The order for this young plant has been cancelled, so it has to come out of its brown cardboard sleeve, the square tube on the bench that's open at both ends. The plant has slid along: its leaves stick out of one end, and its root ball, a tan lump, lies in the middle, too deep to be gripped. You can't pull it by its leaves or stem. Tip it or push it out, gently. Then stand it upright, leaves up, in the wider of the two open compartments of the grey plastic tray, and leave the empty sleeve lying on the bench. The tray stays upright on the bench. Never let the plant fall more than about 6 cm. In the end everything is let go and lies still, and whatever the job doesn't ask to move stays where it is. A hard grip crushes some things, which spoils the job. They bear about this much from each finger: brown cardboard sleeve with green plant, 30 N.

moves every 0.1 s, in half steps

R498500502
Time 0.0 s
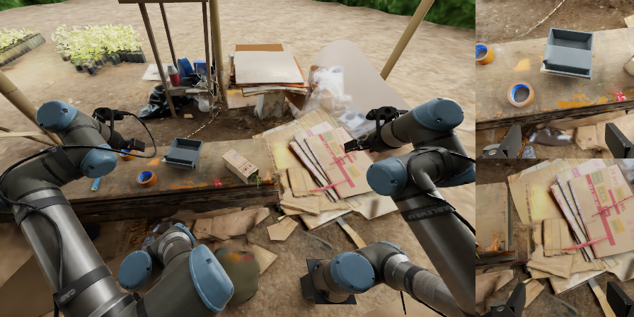C551 R607638368503588547600498498087 L390637374502588548600499498088

R495502510502500502500
R488506523502502504500
R481510538504504506500
R472514550504506506500
R464518559507504508500
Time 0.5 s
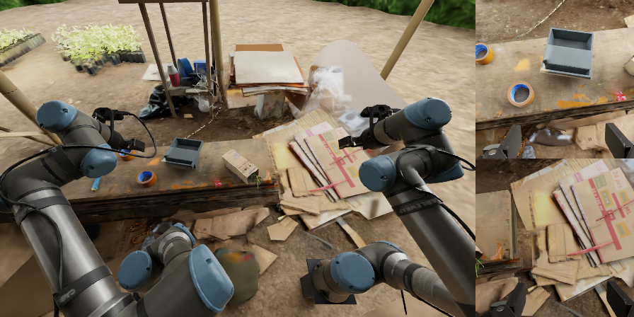C551 R603639375501587549600501496087 L390637374502588548600499498088

R459524569507506510500
R454528576509506511500
R444532582509508513500
R438536585509508515500
R432542587509508517500
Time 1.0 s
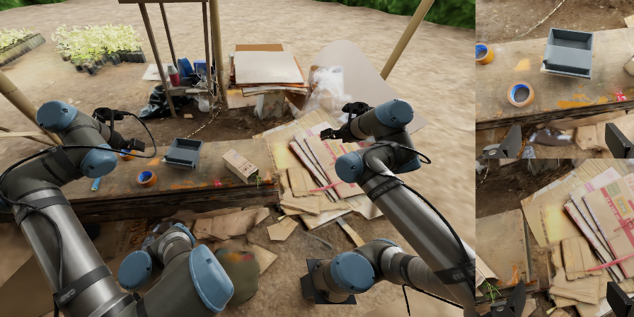C551 R591646393495583555599512491087 L390637374502588548600499498088

R428546588511508519500
R422552586512508521500
R420556582512508523500
R416562579510508523500
R413564573510508525500
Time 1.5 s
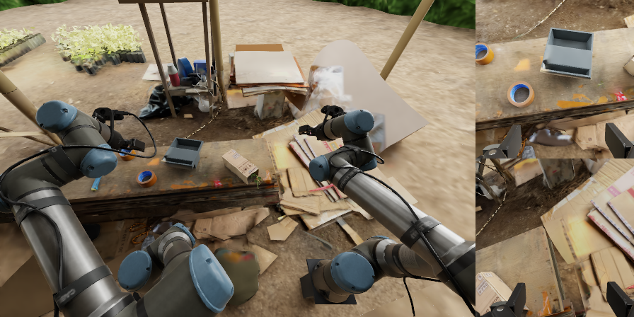C551 R575657410486577563595528487087 L390637374502588548600499498088

R409568567508508525500
R410570557508508527500
R409574549508508527500
R411576539508508529500
R412576529508506529500
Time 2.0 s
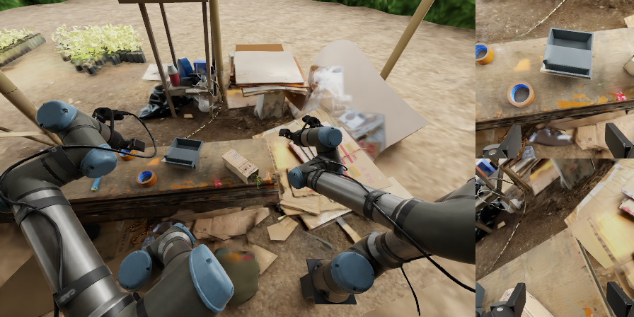C551 R553674424474567570585550484087 L390637374502588548600499498088

R415574518506506532500
R421574510506504532500
R424572500504504532500
R429570491502502532500
R432566481502502532500
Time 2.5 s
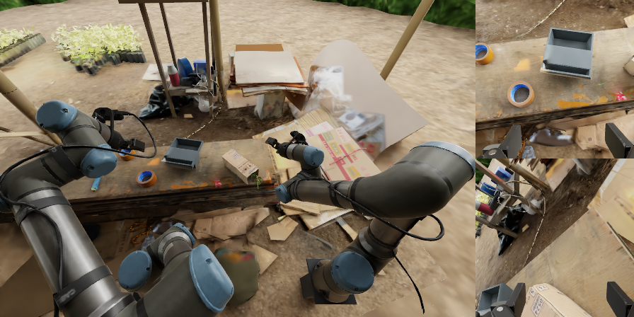C551 R536690425461555573569571484087 L390637374502588548600499498088

R440562474502502532500
R445558468500502532500
R453554463498500532500
R457550459498500530500
R462544455500498528500
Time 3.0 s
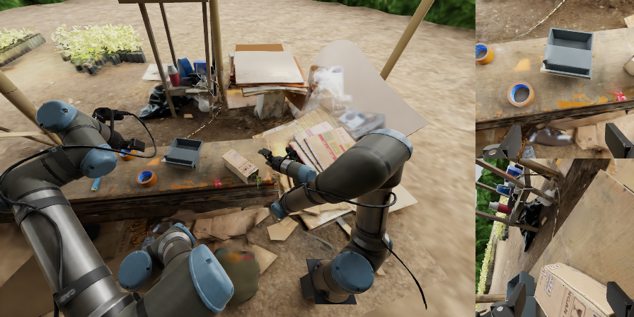C551 R525701418450545574551584484087 L390637374502588548600499498088

R468538452498498526500
R474534452498498526500
R478530449496498524500
R482526451498498524500
R487520455498498520500
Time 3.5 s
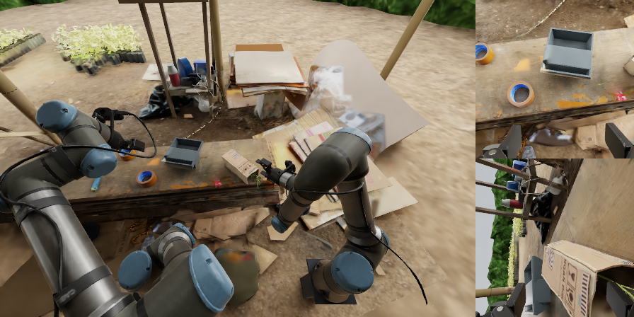C551 R519708406440534572532593483087 L390637374502588548600499498088

R489518459498498520500
R491514463497496516500
R495512466497496514500
R496508470497496512500
R496506474497498510500
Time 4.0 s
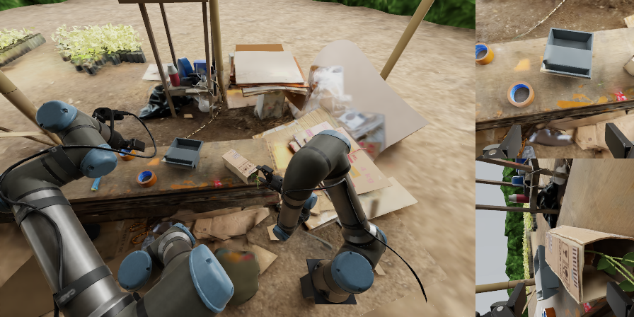C551 R518711398434527570520596482087 L390637374502588548600499498088

R497504482499500508500
R499504488
R502502496
hold
hold
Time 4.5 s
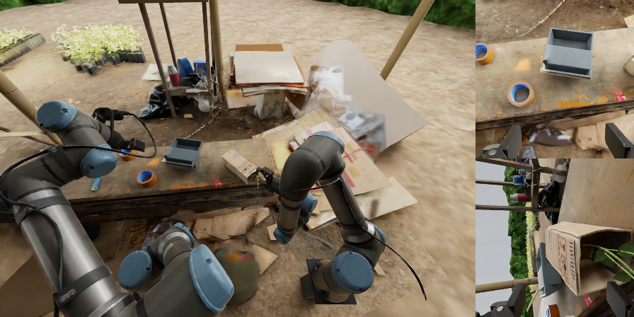C551 R517711396434526570518597481087 L390637374502588548600499498088

hold
hold
R495508508500498496460
R491516517501498492460
R488520525503498490460
R488518525503498492460
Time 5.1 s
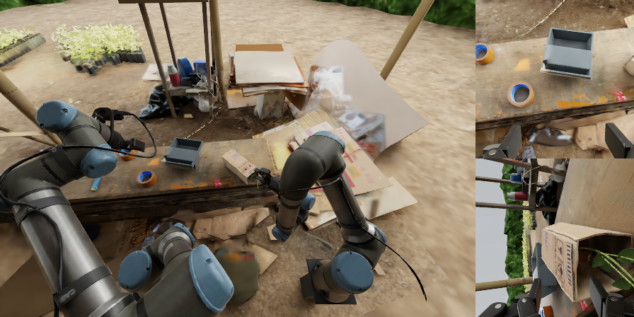C551 R516714399434528570522596482051 L390637374502588548600499498088

R490520525501498490473
R490520523501498490483
R486518523502498494493
R480512524
R478512524
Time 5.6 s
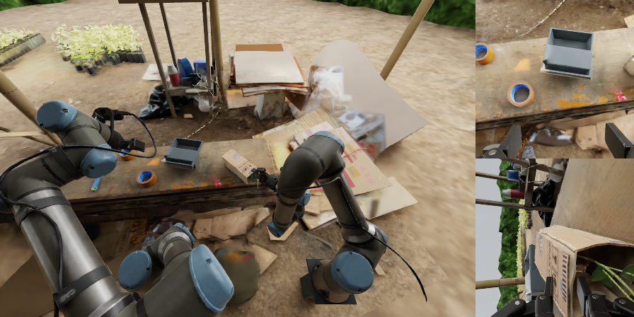C551 R512717404435530569527595484029 L390637374502588548600499498088

R480512522
R480512524
R480512522
R481496519
R487480513
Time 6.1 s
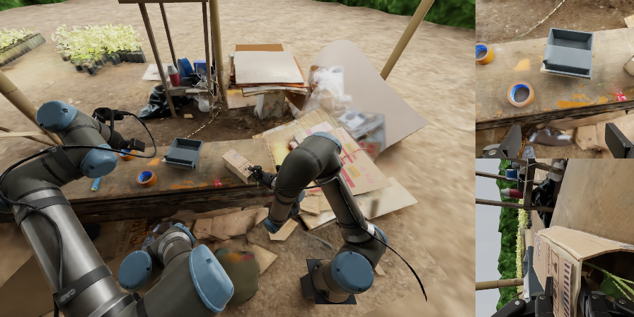C551 R508719409435531569527595483029 L390637374502588548600499498088

R483458515
R479448518
R472444524500500500492
R472446524500500500492
R468448528496500494493
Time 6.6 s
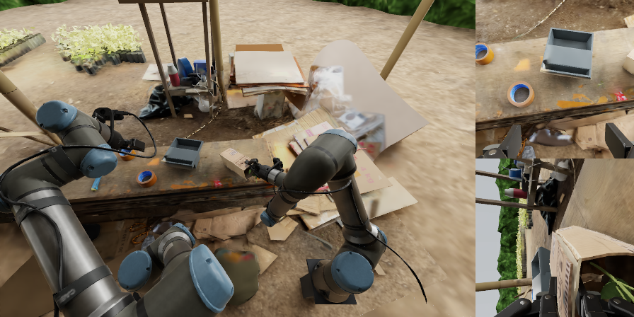C551 R503708413435532569528594483021 L390637374502588548600499498088

R468450528491500489500
R464452531485500483492
R464454531483500481492
R470464528485500481492
R476472522487500485500
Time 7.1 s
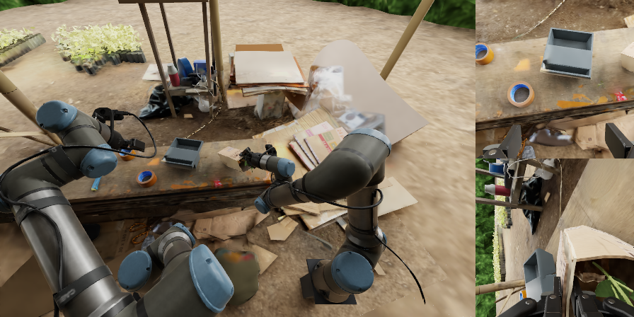C551 R496699420440548564540587472013 L390637374502588548600499498088

R481480517491500489500
R483482513491500491500
R487486513493500492500
R487488511495500492500
R491490509498500494500
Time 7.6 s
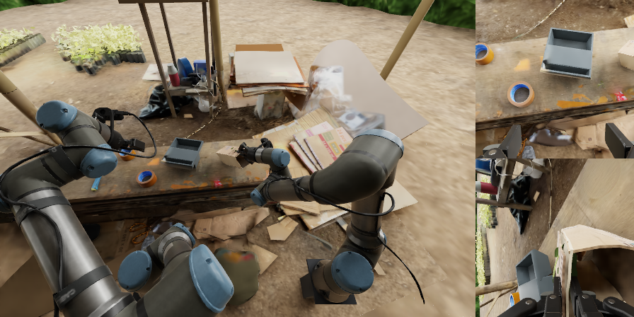C551 R493697423444556561546582466013 L390637374502588548600499498088

R492490507
R494492504498500498500
R494494504
R496494502
R496494502498500498500
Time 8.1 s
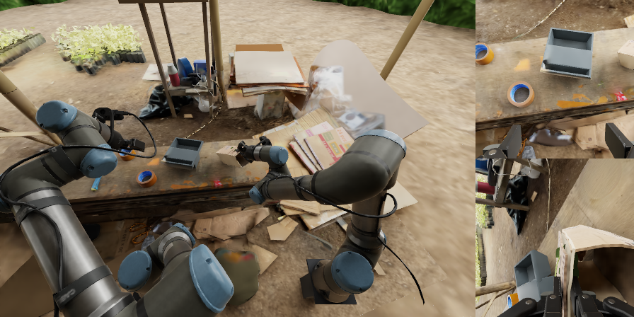C551 R492696423445558560547581465013 L390637374502588548600499498088

R496496502
R494494504
R494494504498500498500
R494494504
R496496504
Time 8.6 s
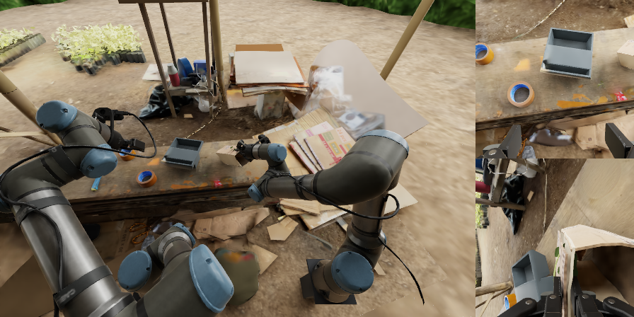C551 R491695424446560559549579464013 L390637374502588548600499498088

R496494504500500498500
R494496504
R494496504
R496494502498498500500
hold
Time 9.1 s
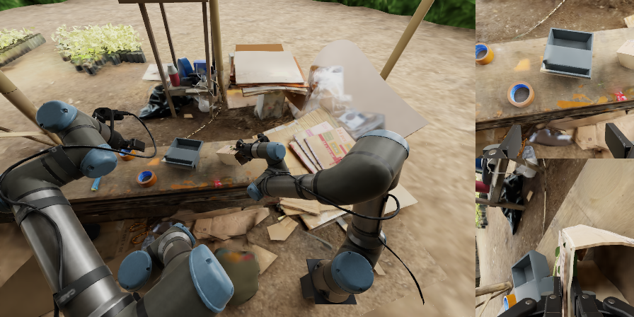C551 R490695425447561558550578463013 L390637374502588548600499498088

hold
hold
hold
hold
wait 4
R498502500500500500505
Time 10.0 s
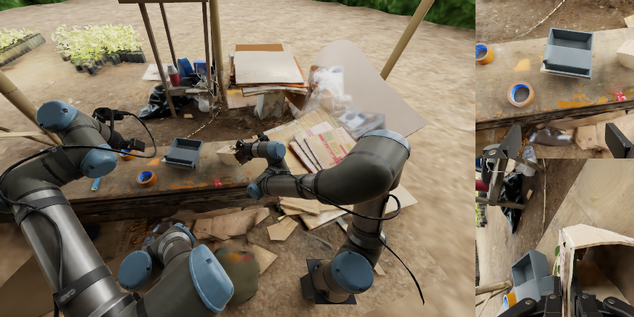C551 R490694425446562558550578463013 L390637374502588548600499498088

R498502500500500500505
R500502500500500500505
hold
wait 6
R500500500500500500494
R500500500500500500494
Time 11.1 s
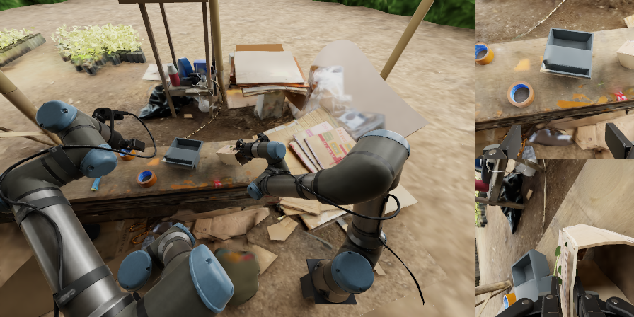C551 R490694425446561558550578463015 L390637374502588548600499498088

R500500500500500500495
hold
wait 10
R498498500500500500505
hold
R498498500500500500496
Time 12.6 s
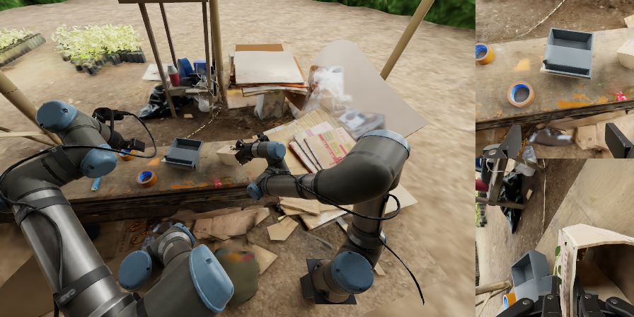C551 R490694425446562558550578463017 L390637374502588548600499498088

R500498500500500500494
R500500500500500500494
hold
hold
hold
R500498500500500500505
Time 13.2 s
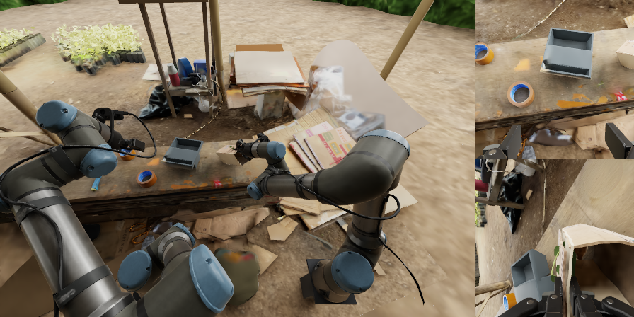C551 R490695425447562558550578463011 L390637374502588548600499498088

R498496502500500500505
R500498500
R500500500502500500495
R502502498500500500495
R500500500500500500495
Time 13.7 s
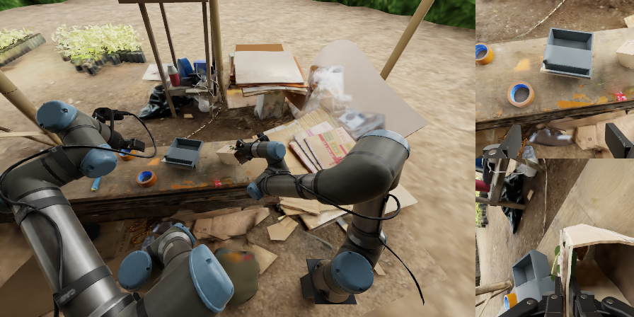C551 R490694425446561558550579463011 L390637374502588548600499498088

hold
hold
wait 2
R500500500500500500505
R500498500500500500505
R500500500500500500496
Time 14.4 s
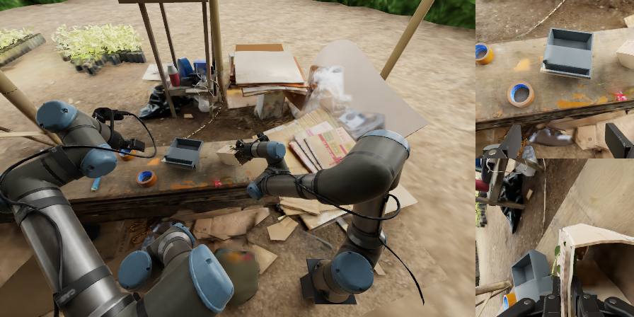C551 R490694425447562558550578463015 L390637374502588548600499498088

R500500500500500500494
R500500500500500500494
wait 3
R506500496
R509500491
R515500485
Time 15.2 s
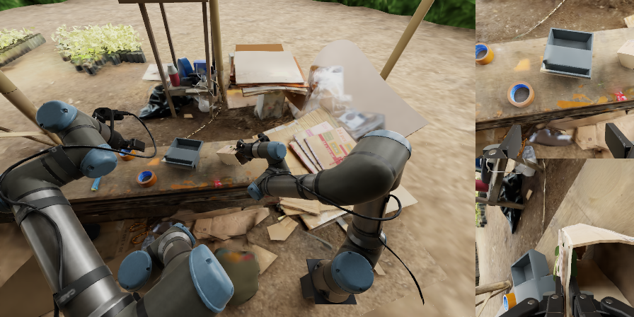C551 R491694424447562558550578463010 L390637374502588548600499498088

R517498481
R520498478
R520498476
R520500476
R522498474
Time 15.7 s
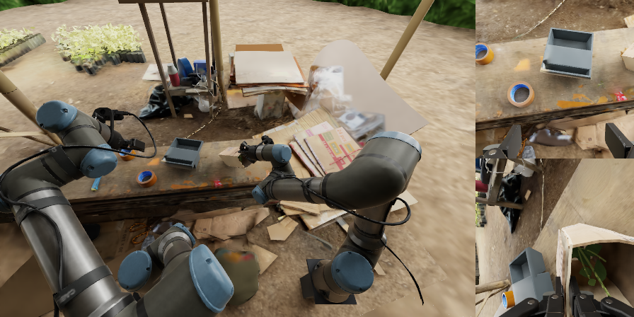C551 R496694419447562558550578463010 L390637374502588548600499498088

R522498474
R522498474
R520498476
R520498476
R522498474
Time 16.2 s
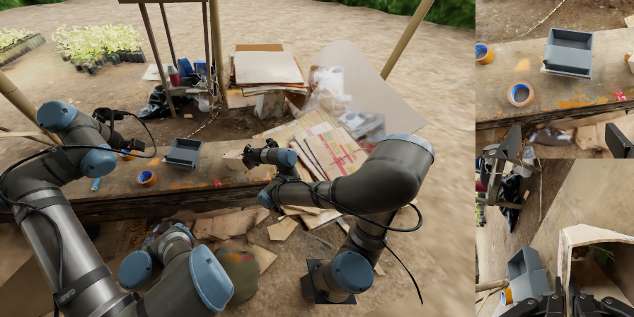C551 R500694414447562558550578463010 L390637374502588548600499498088

R520498474
R520498476
R520498476
R524498474
R522498476
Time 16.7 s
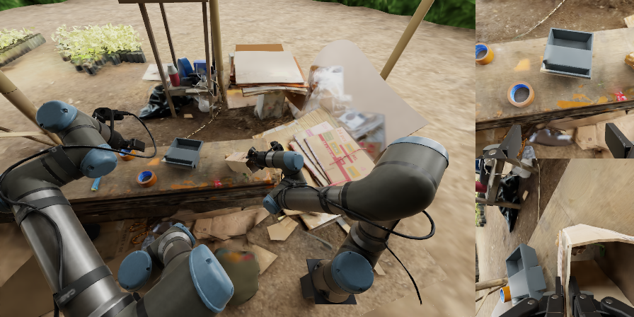C551 R505693408447562558550578463010 L390637374502588548600499498088

R522500476
R520500476
R522500474
R520500476
R522500476
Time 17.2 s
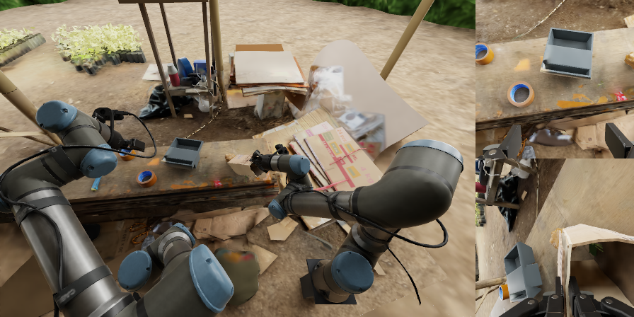C551 R510693403447562558550578463010 L390637374502588548600499498088

R522500474
R522500474
R520502476
R520500476
R522500474
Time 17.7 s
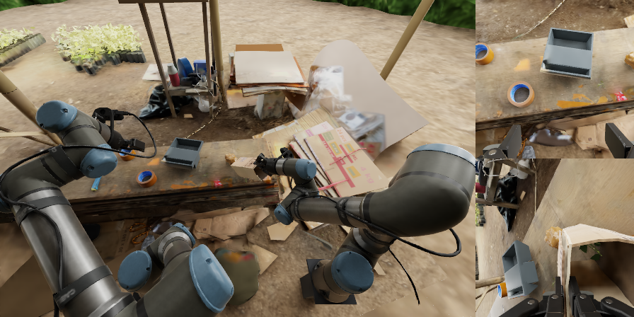C551 R515693398447562558550578463010 L390637374502588548600499498088

R522500474
R520502476
R520502476
R522500474
R524500474
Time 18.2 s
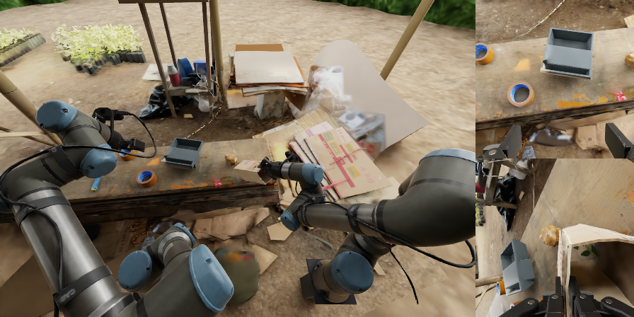C551 R519693393447562558550578463010 L390637374502588548600499498088

R520500476
R520502476
R520500476
R524500474
R522502476
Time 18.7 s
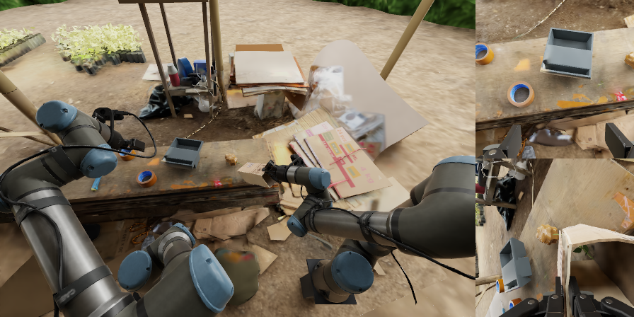C551 R525693387446561558550578463010 L390637374502588548600499498088

R522502476
R520502476
R522500474
R522502476
R522502476
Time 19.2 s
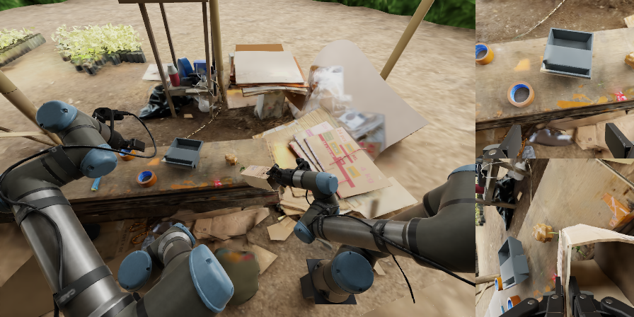C551 R530693382446561558550578463010 L390637374502588548600499498088

R520502476
R520502476
R518502479
R515502483
R530482468
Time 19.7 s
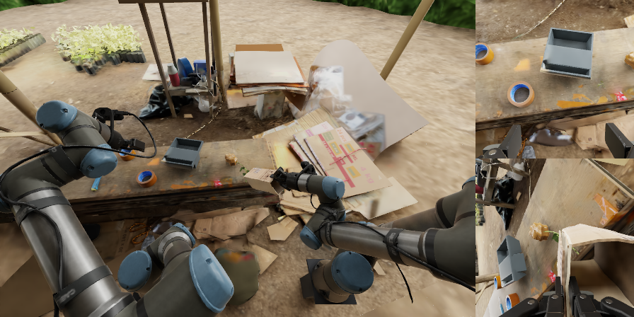C551 R533693378446561558550578463010 L390637374502588548600499498088

R546460448
R541464457
R517486481
R500504500
hold
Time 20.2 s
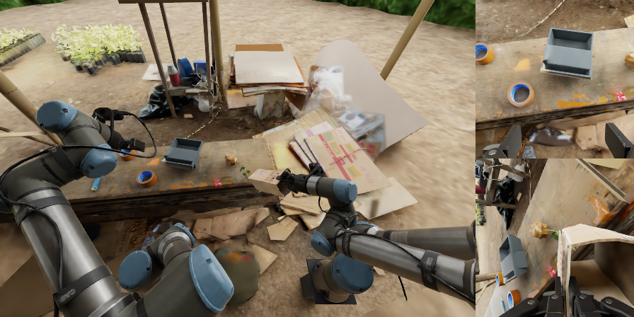C551 R539688371446561558550578463010 L390637374502588548600499497088

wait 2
L500502504498504502500
L499508514496512506500
L498518532493526515500
L500528552488540521500
L508540574484554529500
L519554593483566535500
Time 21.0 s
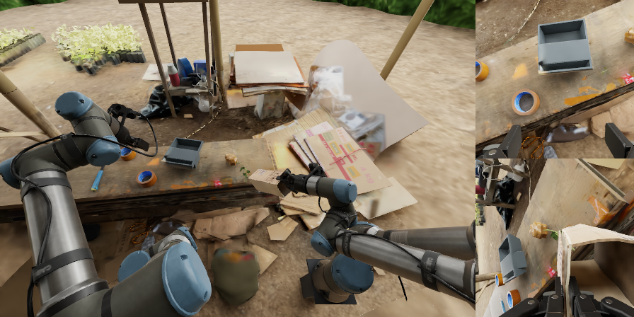C551 R539688371447562558550578463010 L391643384501592540595512470088

L536568610481576540500
L557582624479586544500
L584596636480592548500
L615612640480596552500
L647622635482598554500
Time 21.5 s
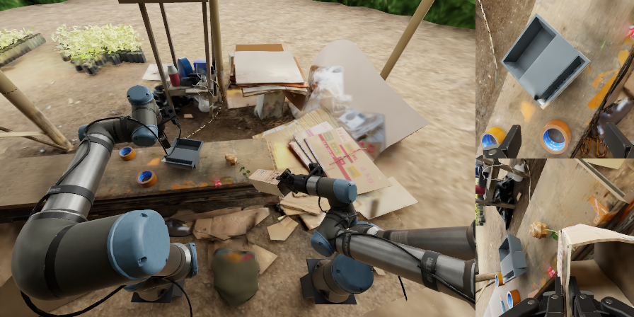C551 R539688371447562558550578463010 L408664413490596528544529415088

L676632621482600555500
L698640601484598555500
L712644576486594555500
L718642550488590553500
L712636524490584549500
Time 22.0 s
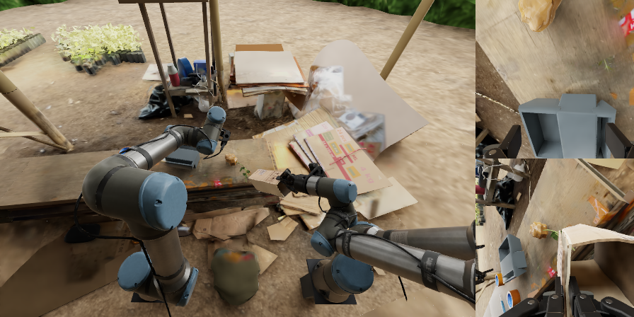C551 R539688371447562558550578463010 L454695432471590532463520409088

L699626501491574545500
L675612485495562538500
L647594477497552534500
L608570476498538526500
L567544483497524516500
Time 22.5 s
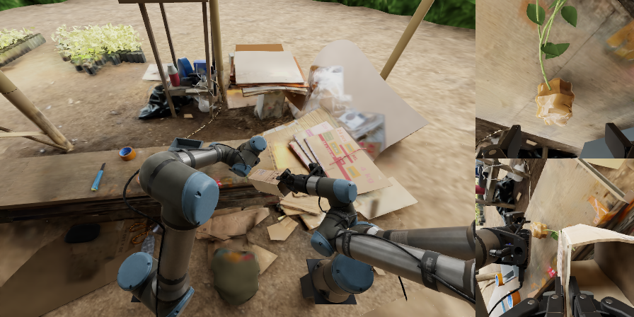C551 R539688371447562558550578463010 L488717429463582543425501434088

L527518492498510506500
L508506499
hold
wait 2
L496510506
L491520513
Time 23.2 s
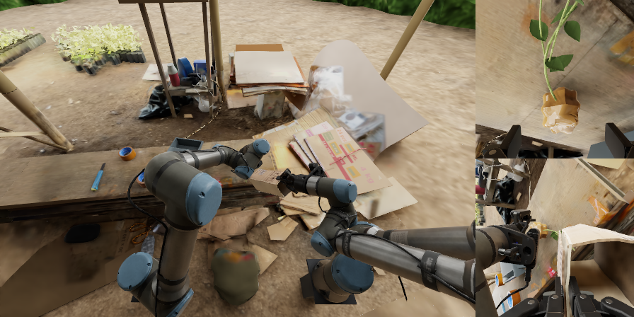C551 R539688371447562558550578463010 L490719429463582544423500436088

L485526517500502500500
L483528515
L485528515500504500500
L485528515
L485526517
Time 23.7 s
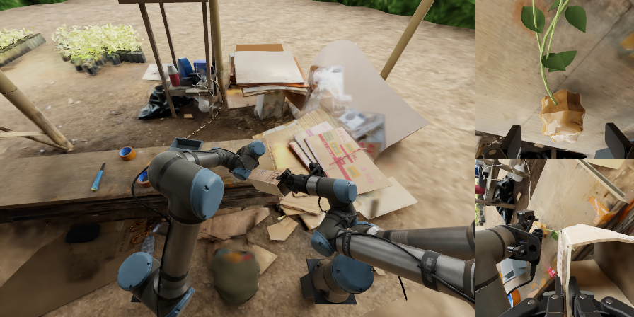C551 R539688371447562558550578463010 L486724432464582545422500437088

L487522513500502500500
L487524513
L489526513
L487530515
L487528513
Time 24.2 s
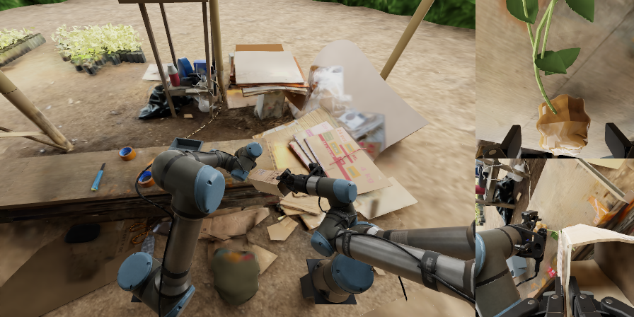C551 R539688371447562558550578463010 L484730436464582545422500438088

L487526515
L489524513
L493520509
L496510504500500500460
L498504502500500500460
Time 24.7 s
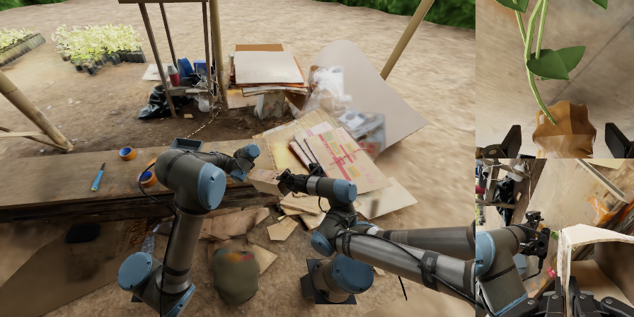C551 R539688371447562558550578463010 L482734438464582545422500438079

L500500502500500500460
L500502502500500500460
L500502500500500500460
L498502498498500500460
L498502498498500500460
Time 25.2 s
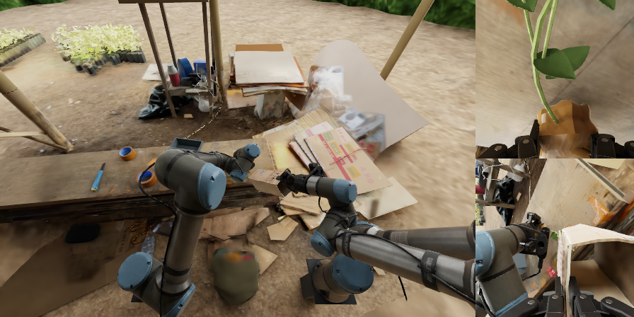C551 R539688371447562558550578463010 L482734438465582545422500438047

L498502498498500500460
L498502498500500500460
hold
hold
hold
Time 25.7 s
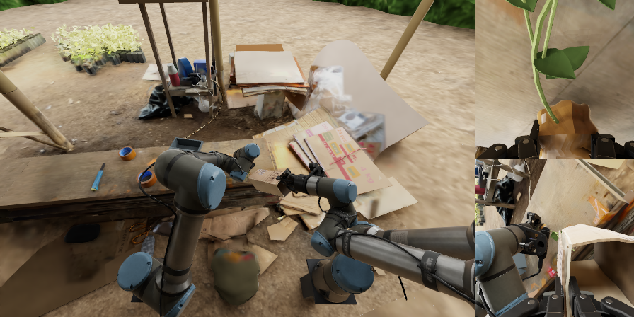C551 R539688371447562558550578463010 L482734438465582545421500438047

hold
L498490498
L498478498
L498452498
L500430502
L500444502
L500472502
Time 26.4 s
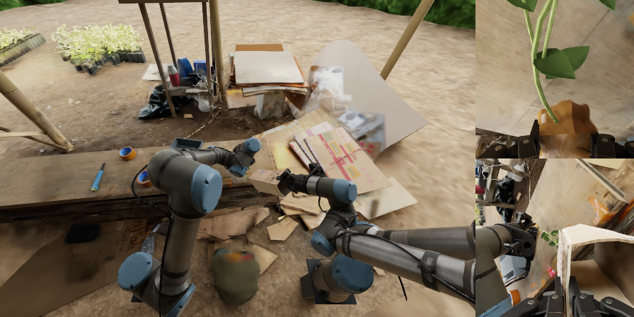C551 R539688371447562558550578463010 L482724438465582545422500438047

L500494500
L500496500
L500496500
L500496500
L500496500
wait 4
L473482508501492492490
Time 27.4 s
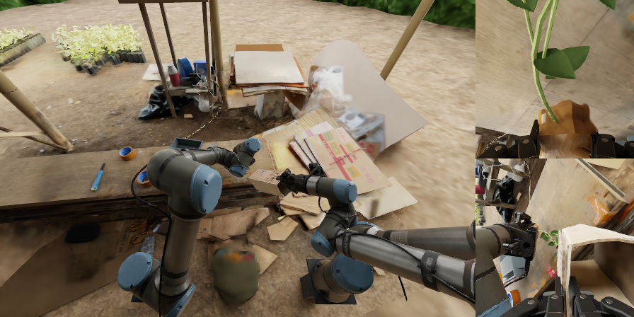C551 R539688371447562558550578463010 L482724438465582545422500438047

L443464516503484484490
L422450524506474473490
L424450524508472469490
L424450524510470467490
L424450524510470467490
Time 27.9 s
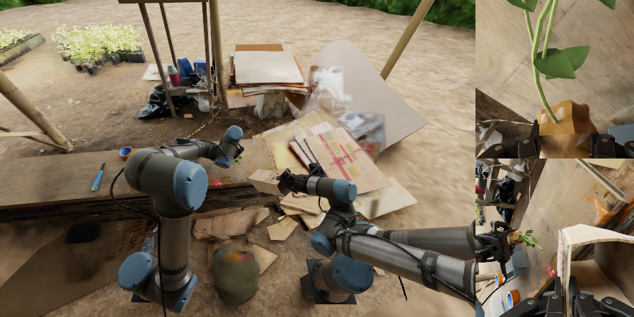C551 R539688371447562558550578463010 L465713443474586543437519424047

L424450524508468467490
L424450526507468465490
L424450524508468467490
L424450524508470467490
L426450524508470467490
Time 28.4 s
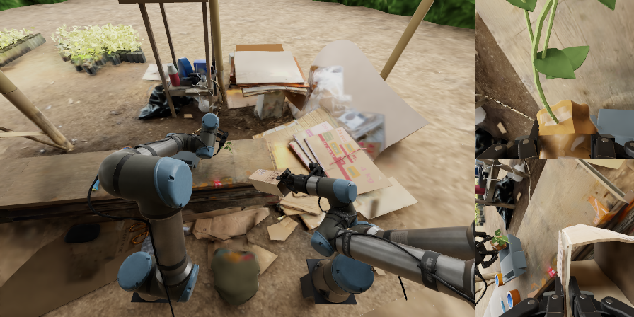C551 R539688371447562558550578463010 L448702448486589543465537414047

L424450524507470465490
L441470518508468467490
L457486513508468467490
L473500510508468467490
L471498510510470467490
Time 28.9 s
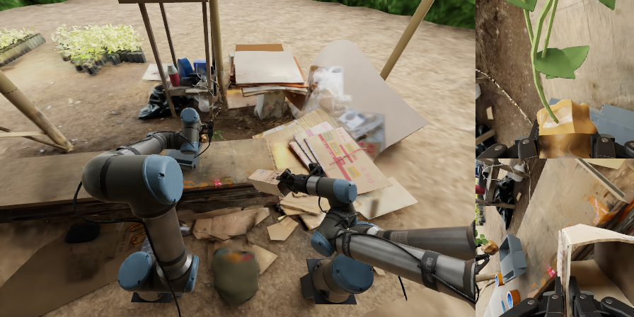C551 R539688371447562558550578463010 L437697452499588547498547412047

L471500510510470467490
L469500510510470467490
L471498510507468465490
L471498510508468467490
L471498510508468467490
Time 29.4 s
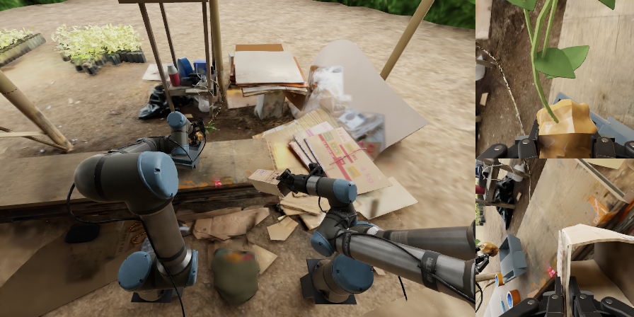C551 R539688371447562558550578463010 L431697453508585553529549417047

L471500512510470467490
L471498512509470465490
L471500510508470467490
L469502510508468467490
L471504510508468467490
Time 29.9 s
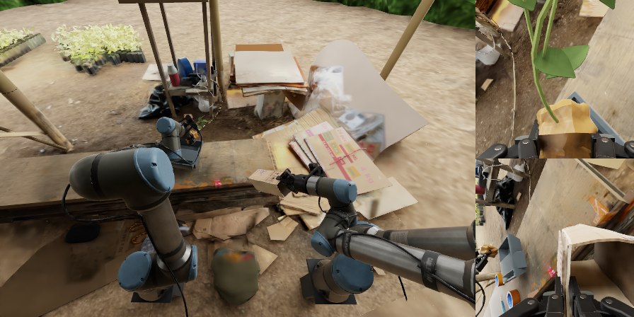C551 R539688371447562558550578463010 L424696456516577562562541433047

L469504510507468465490
L471504510507470465490
L471504510508470467490
L473504510508472469490
L481504507504480480490
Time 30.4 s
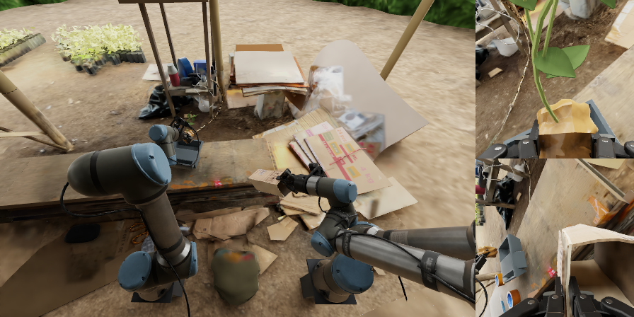C551 R539688371447562558550578463010 L417696458519568571584526453047

L481504507502482480490
L483504507502482480490
L479504508504480478490
L477496508506478475490
L469486510508474471490
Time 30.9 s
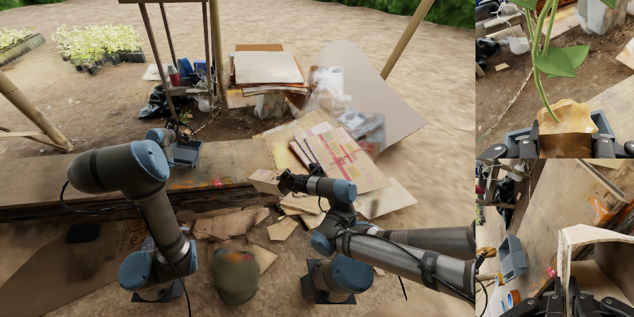C551 R539688371447562558550578463010 L412695460518562576594513467047

L463480511506472469490
L463480513506476473490
L479490508503486486490
L490494505502494494490
hold
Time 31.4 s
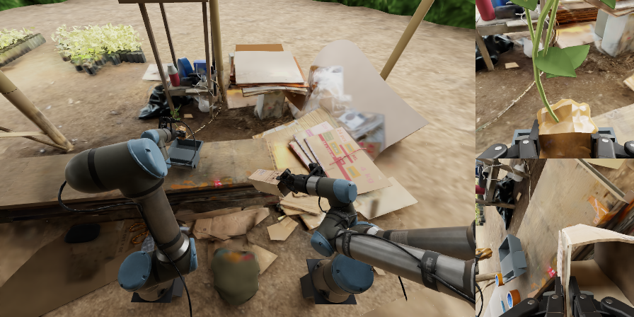C551 R539688371447562558550578463010 L407692461516558580598500480047

hold
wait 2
R493496509
R470484532
R435468567
R401460602
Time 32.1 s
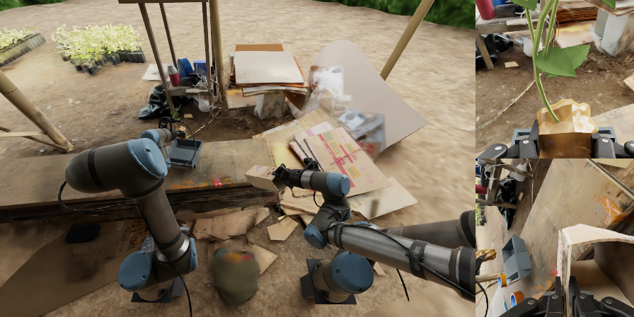C551 R532684379446562558550578463010 L407692461516558580598500480047

R377464630
R363480649
R356498659
R358520659
R369536650
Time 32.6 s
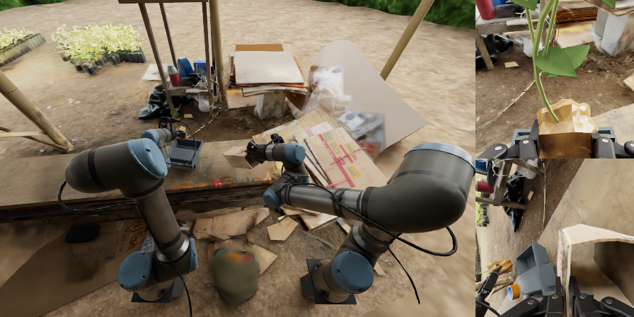C551 R504681409446561558550578463010 L407692461516558580598500480047

R387546629
R415546601
R449534564
R480518530
R495504508
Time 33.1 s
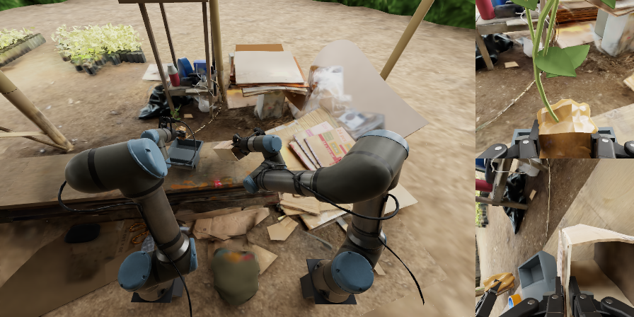C551 R486689429447562558550578463010 L407692461516558580598500480047

hold
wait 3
R506512496504500502500 L500510500
R511520489506500506500 L500520500
R517526485509500509500 L498526500
R513522487507500508500 L500524500
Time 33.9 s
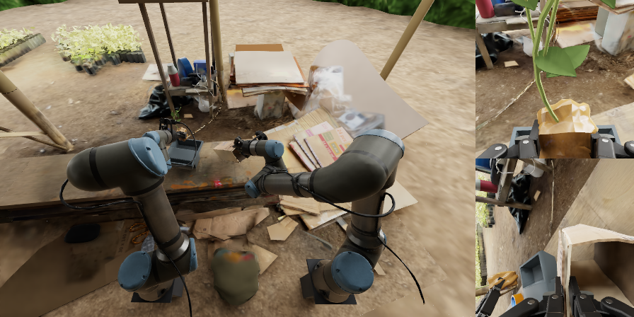C551 R488692428444557560547581466010 L407695462516558580598500480047

R515522487509500507500 L500522500
R515522487509500509500 L500524500
R517524485511500511500 L500524498
R515522485509500509500 L500524498
R517522483509500509500 L500524498
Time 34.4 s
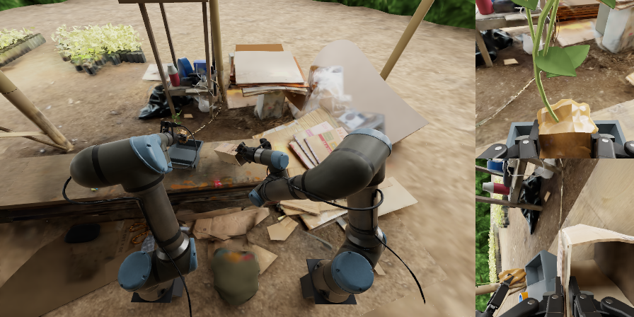C551 R491696425441549564541587472010 L407699462516558580598500480047

R517522483511500511500 L500524500
R519524483511500511500 L500526500
R517522485511500511500 L500524498
R517522485509500509508 L502524498
R517524485509500509508 L502524498
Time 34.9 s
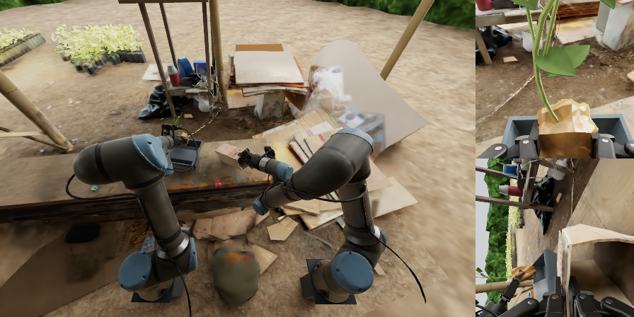C551 R494701421437538567534592480010 L407704462516558580598500480047

R517526485507500508508 L502526500
R517524485506500506500 L502524498
R515524485504500504510 L502524498
R515526485502500504510 L500524498
R515526487502500502510 L500526500
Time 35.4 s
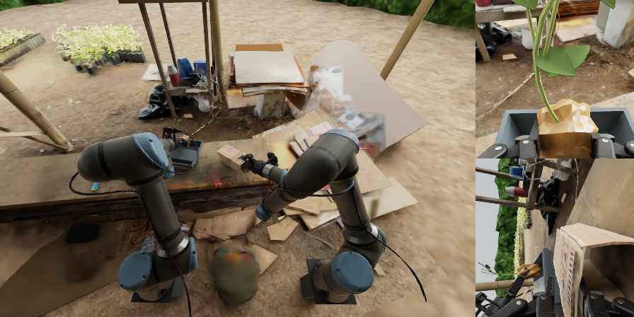C551 R498707418435532569530594484027 L407710462516558580598500480047

R515526487 L500524500
R513524489500500500508 L502522498
R511522491500500502508 L502518498
R509520491500500502507 L502518498
R509518491 L500516500
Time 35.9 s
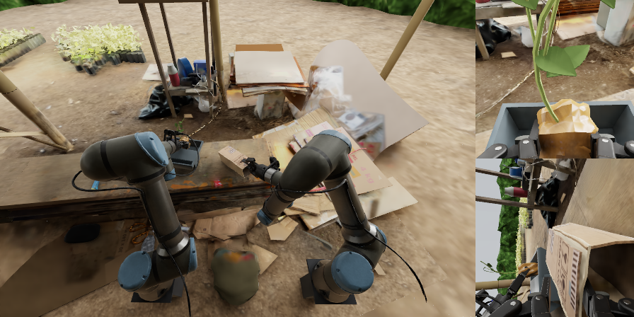C551 R500712416435531569529595485035 L407714462516558580598500480047

R507516491 L500516498
R508514493 L502514498
R506512496 L502510498
R506512496 L502510500
R504510496 L500508500
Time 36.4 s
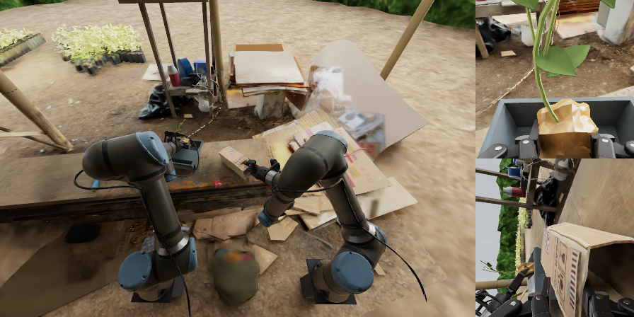C551 R501714415435531569529595485035 L407716462516558580598500480047

R504512496 L500510500
R504510498 L500506500
R504510498 L502508500
R504508496 L502506500
R504508496 L500506500
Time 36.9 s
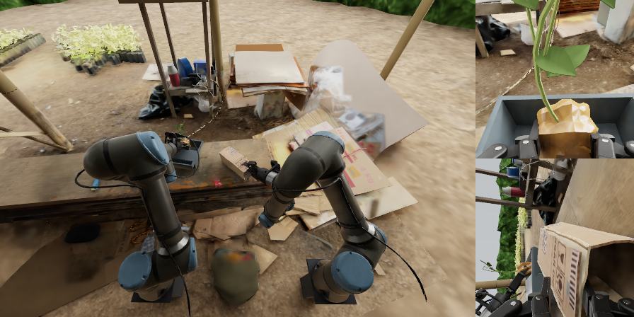C551 R502716414435531569529595485035 L407718462516558580598500480047

R504506496 L500504498
R502506498 L500504498
R502506498 L500506498
R502506498 L500506500
R502506498 L500506500
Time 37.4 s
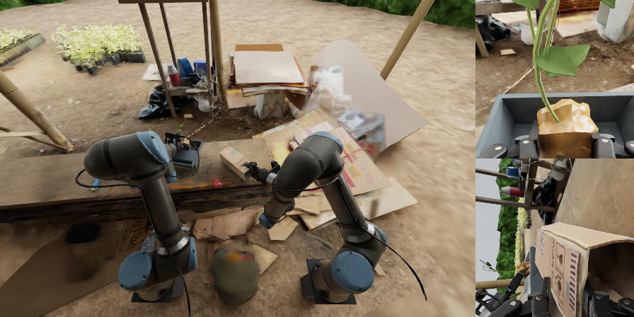C551 R503718414435531569529595485035 L407719462516558580598500480047

R504506498 L500504500
R504506498 L502504500
R504506498 L502504500
R502506498 L500506500
R502506498 L500506500
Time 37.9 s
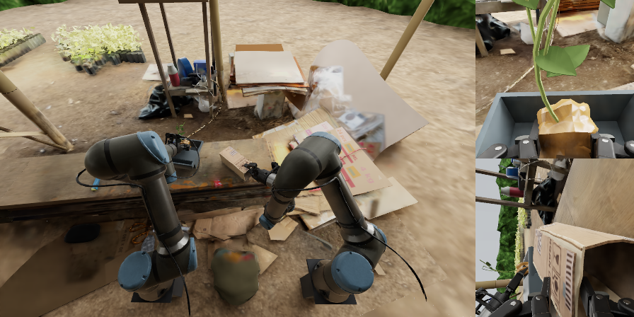C551 R503719413435531569529595485035 L407720462517558580598500480047

R502506498 L500504500
R502504498
hold
hold
hold
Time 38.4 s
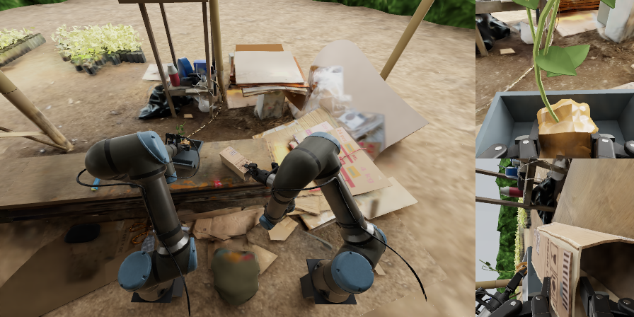C551 R503719413435531569529594484035 L407720462517558580598500480047

R509496491 L500500500500500500540
R515492483 L500500500500500500540
R522488476 L500496494500500500540
R520486478 L499492490500500500534
R520486478 L497488486500500500521
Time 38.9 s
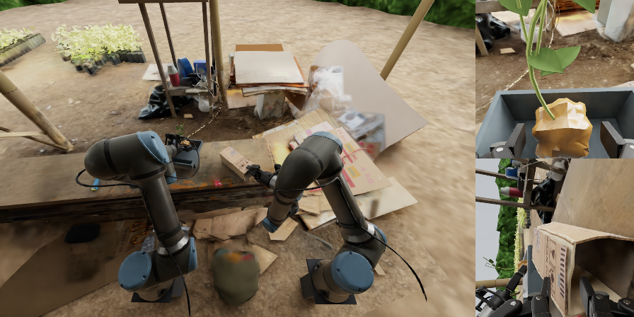C551 R507718409435532569529594484035 L407720461516558580598500480084

R520486478 L497486488502500500508
R520484478500500500514 L497482484
R520484478500500500514 L497478480
R518482479500500500514 L494472476
R519482481 L496476476
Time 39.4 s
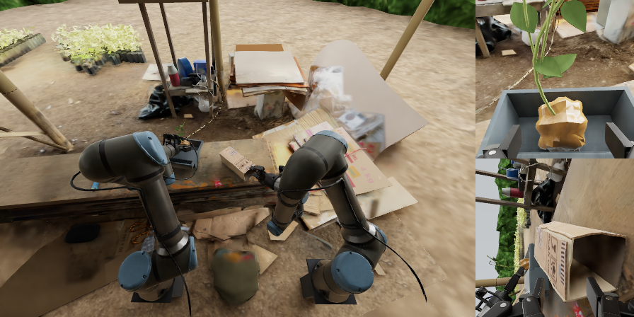C551 R511715404435532569529594484049 L406716457516557580598500480088

R513486487 L497482484
R519478483500500500537 L496474478
R526470474500500500537 L494462468
R532456466500500500537 L493448458
R530454468502500500525 L491446459
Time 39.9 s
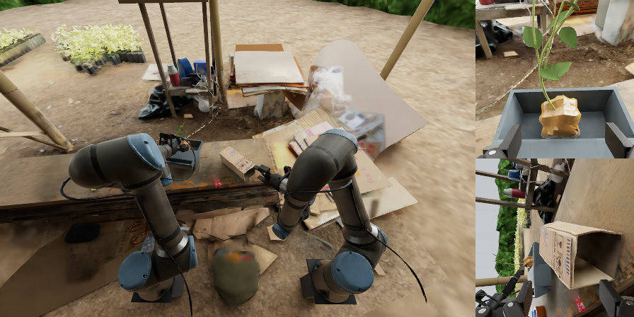C551 R517709399435532569529594484081 L405708450516557580598500480088

R517466481502500500512 L494464474
R507484491 L497484488
hold
hold
hold
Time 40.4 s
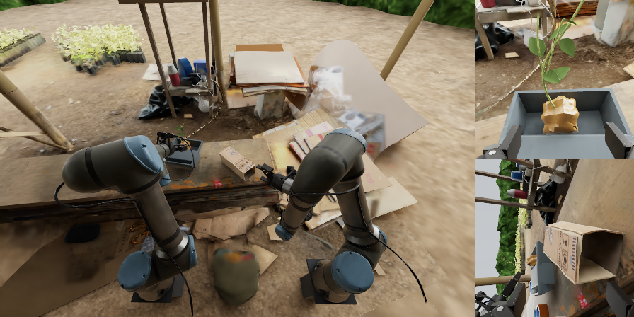C551 R518706397435532569529594484087 L404705448516557580598500480088

hold
hold
hold
hold
hold
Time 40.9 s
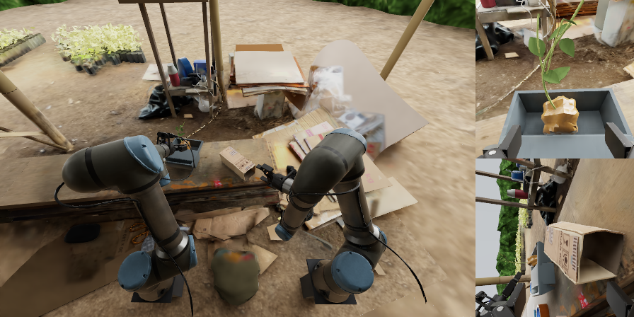C551 R518706397435532569529594485087 L404705448516557580598500480088

hold
hold
hold
hold
hold
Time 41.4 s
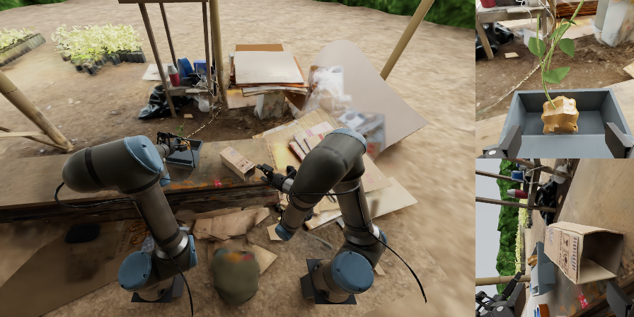C551 R518706397435532569529594485087 L404705448516557580598500480088

done
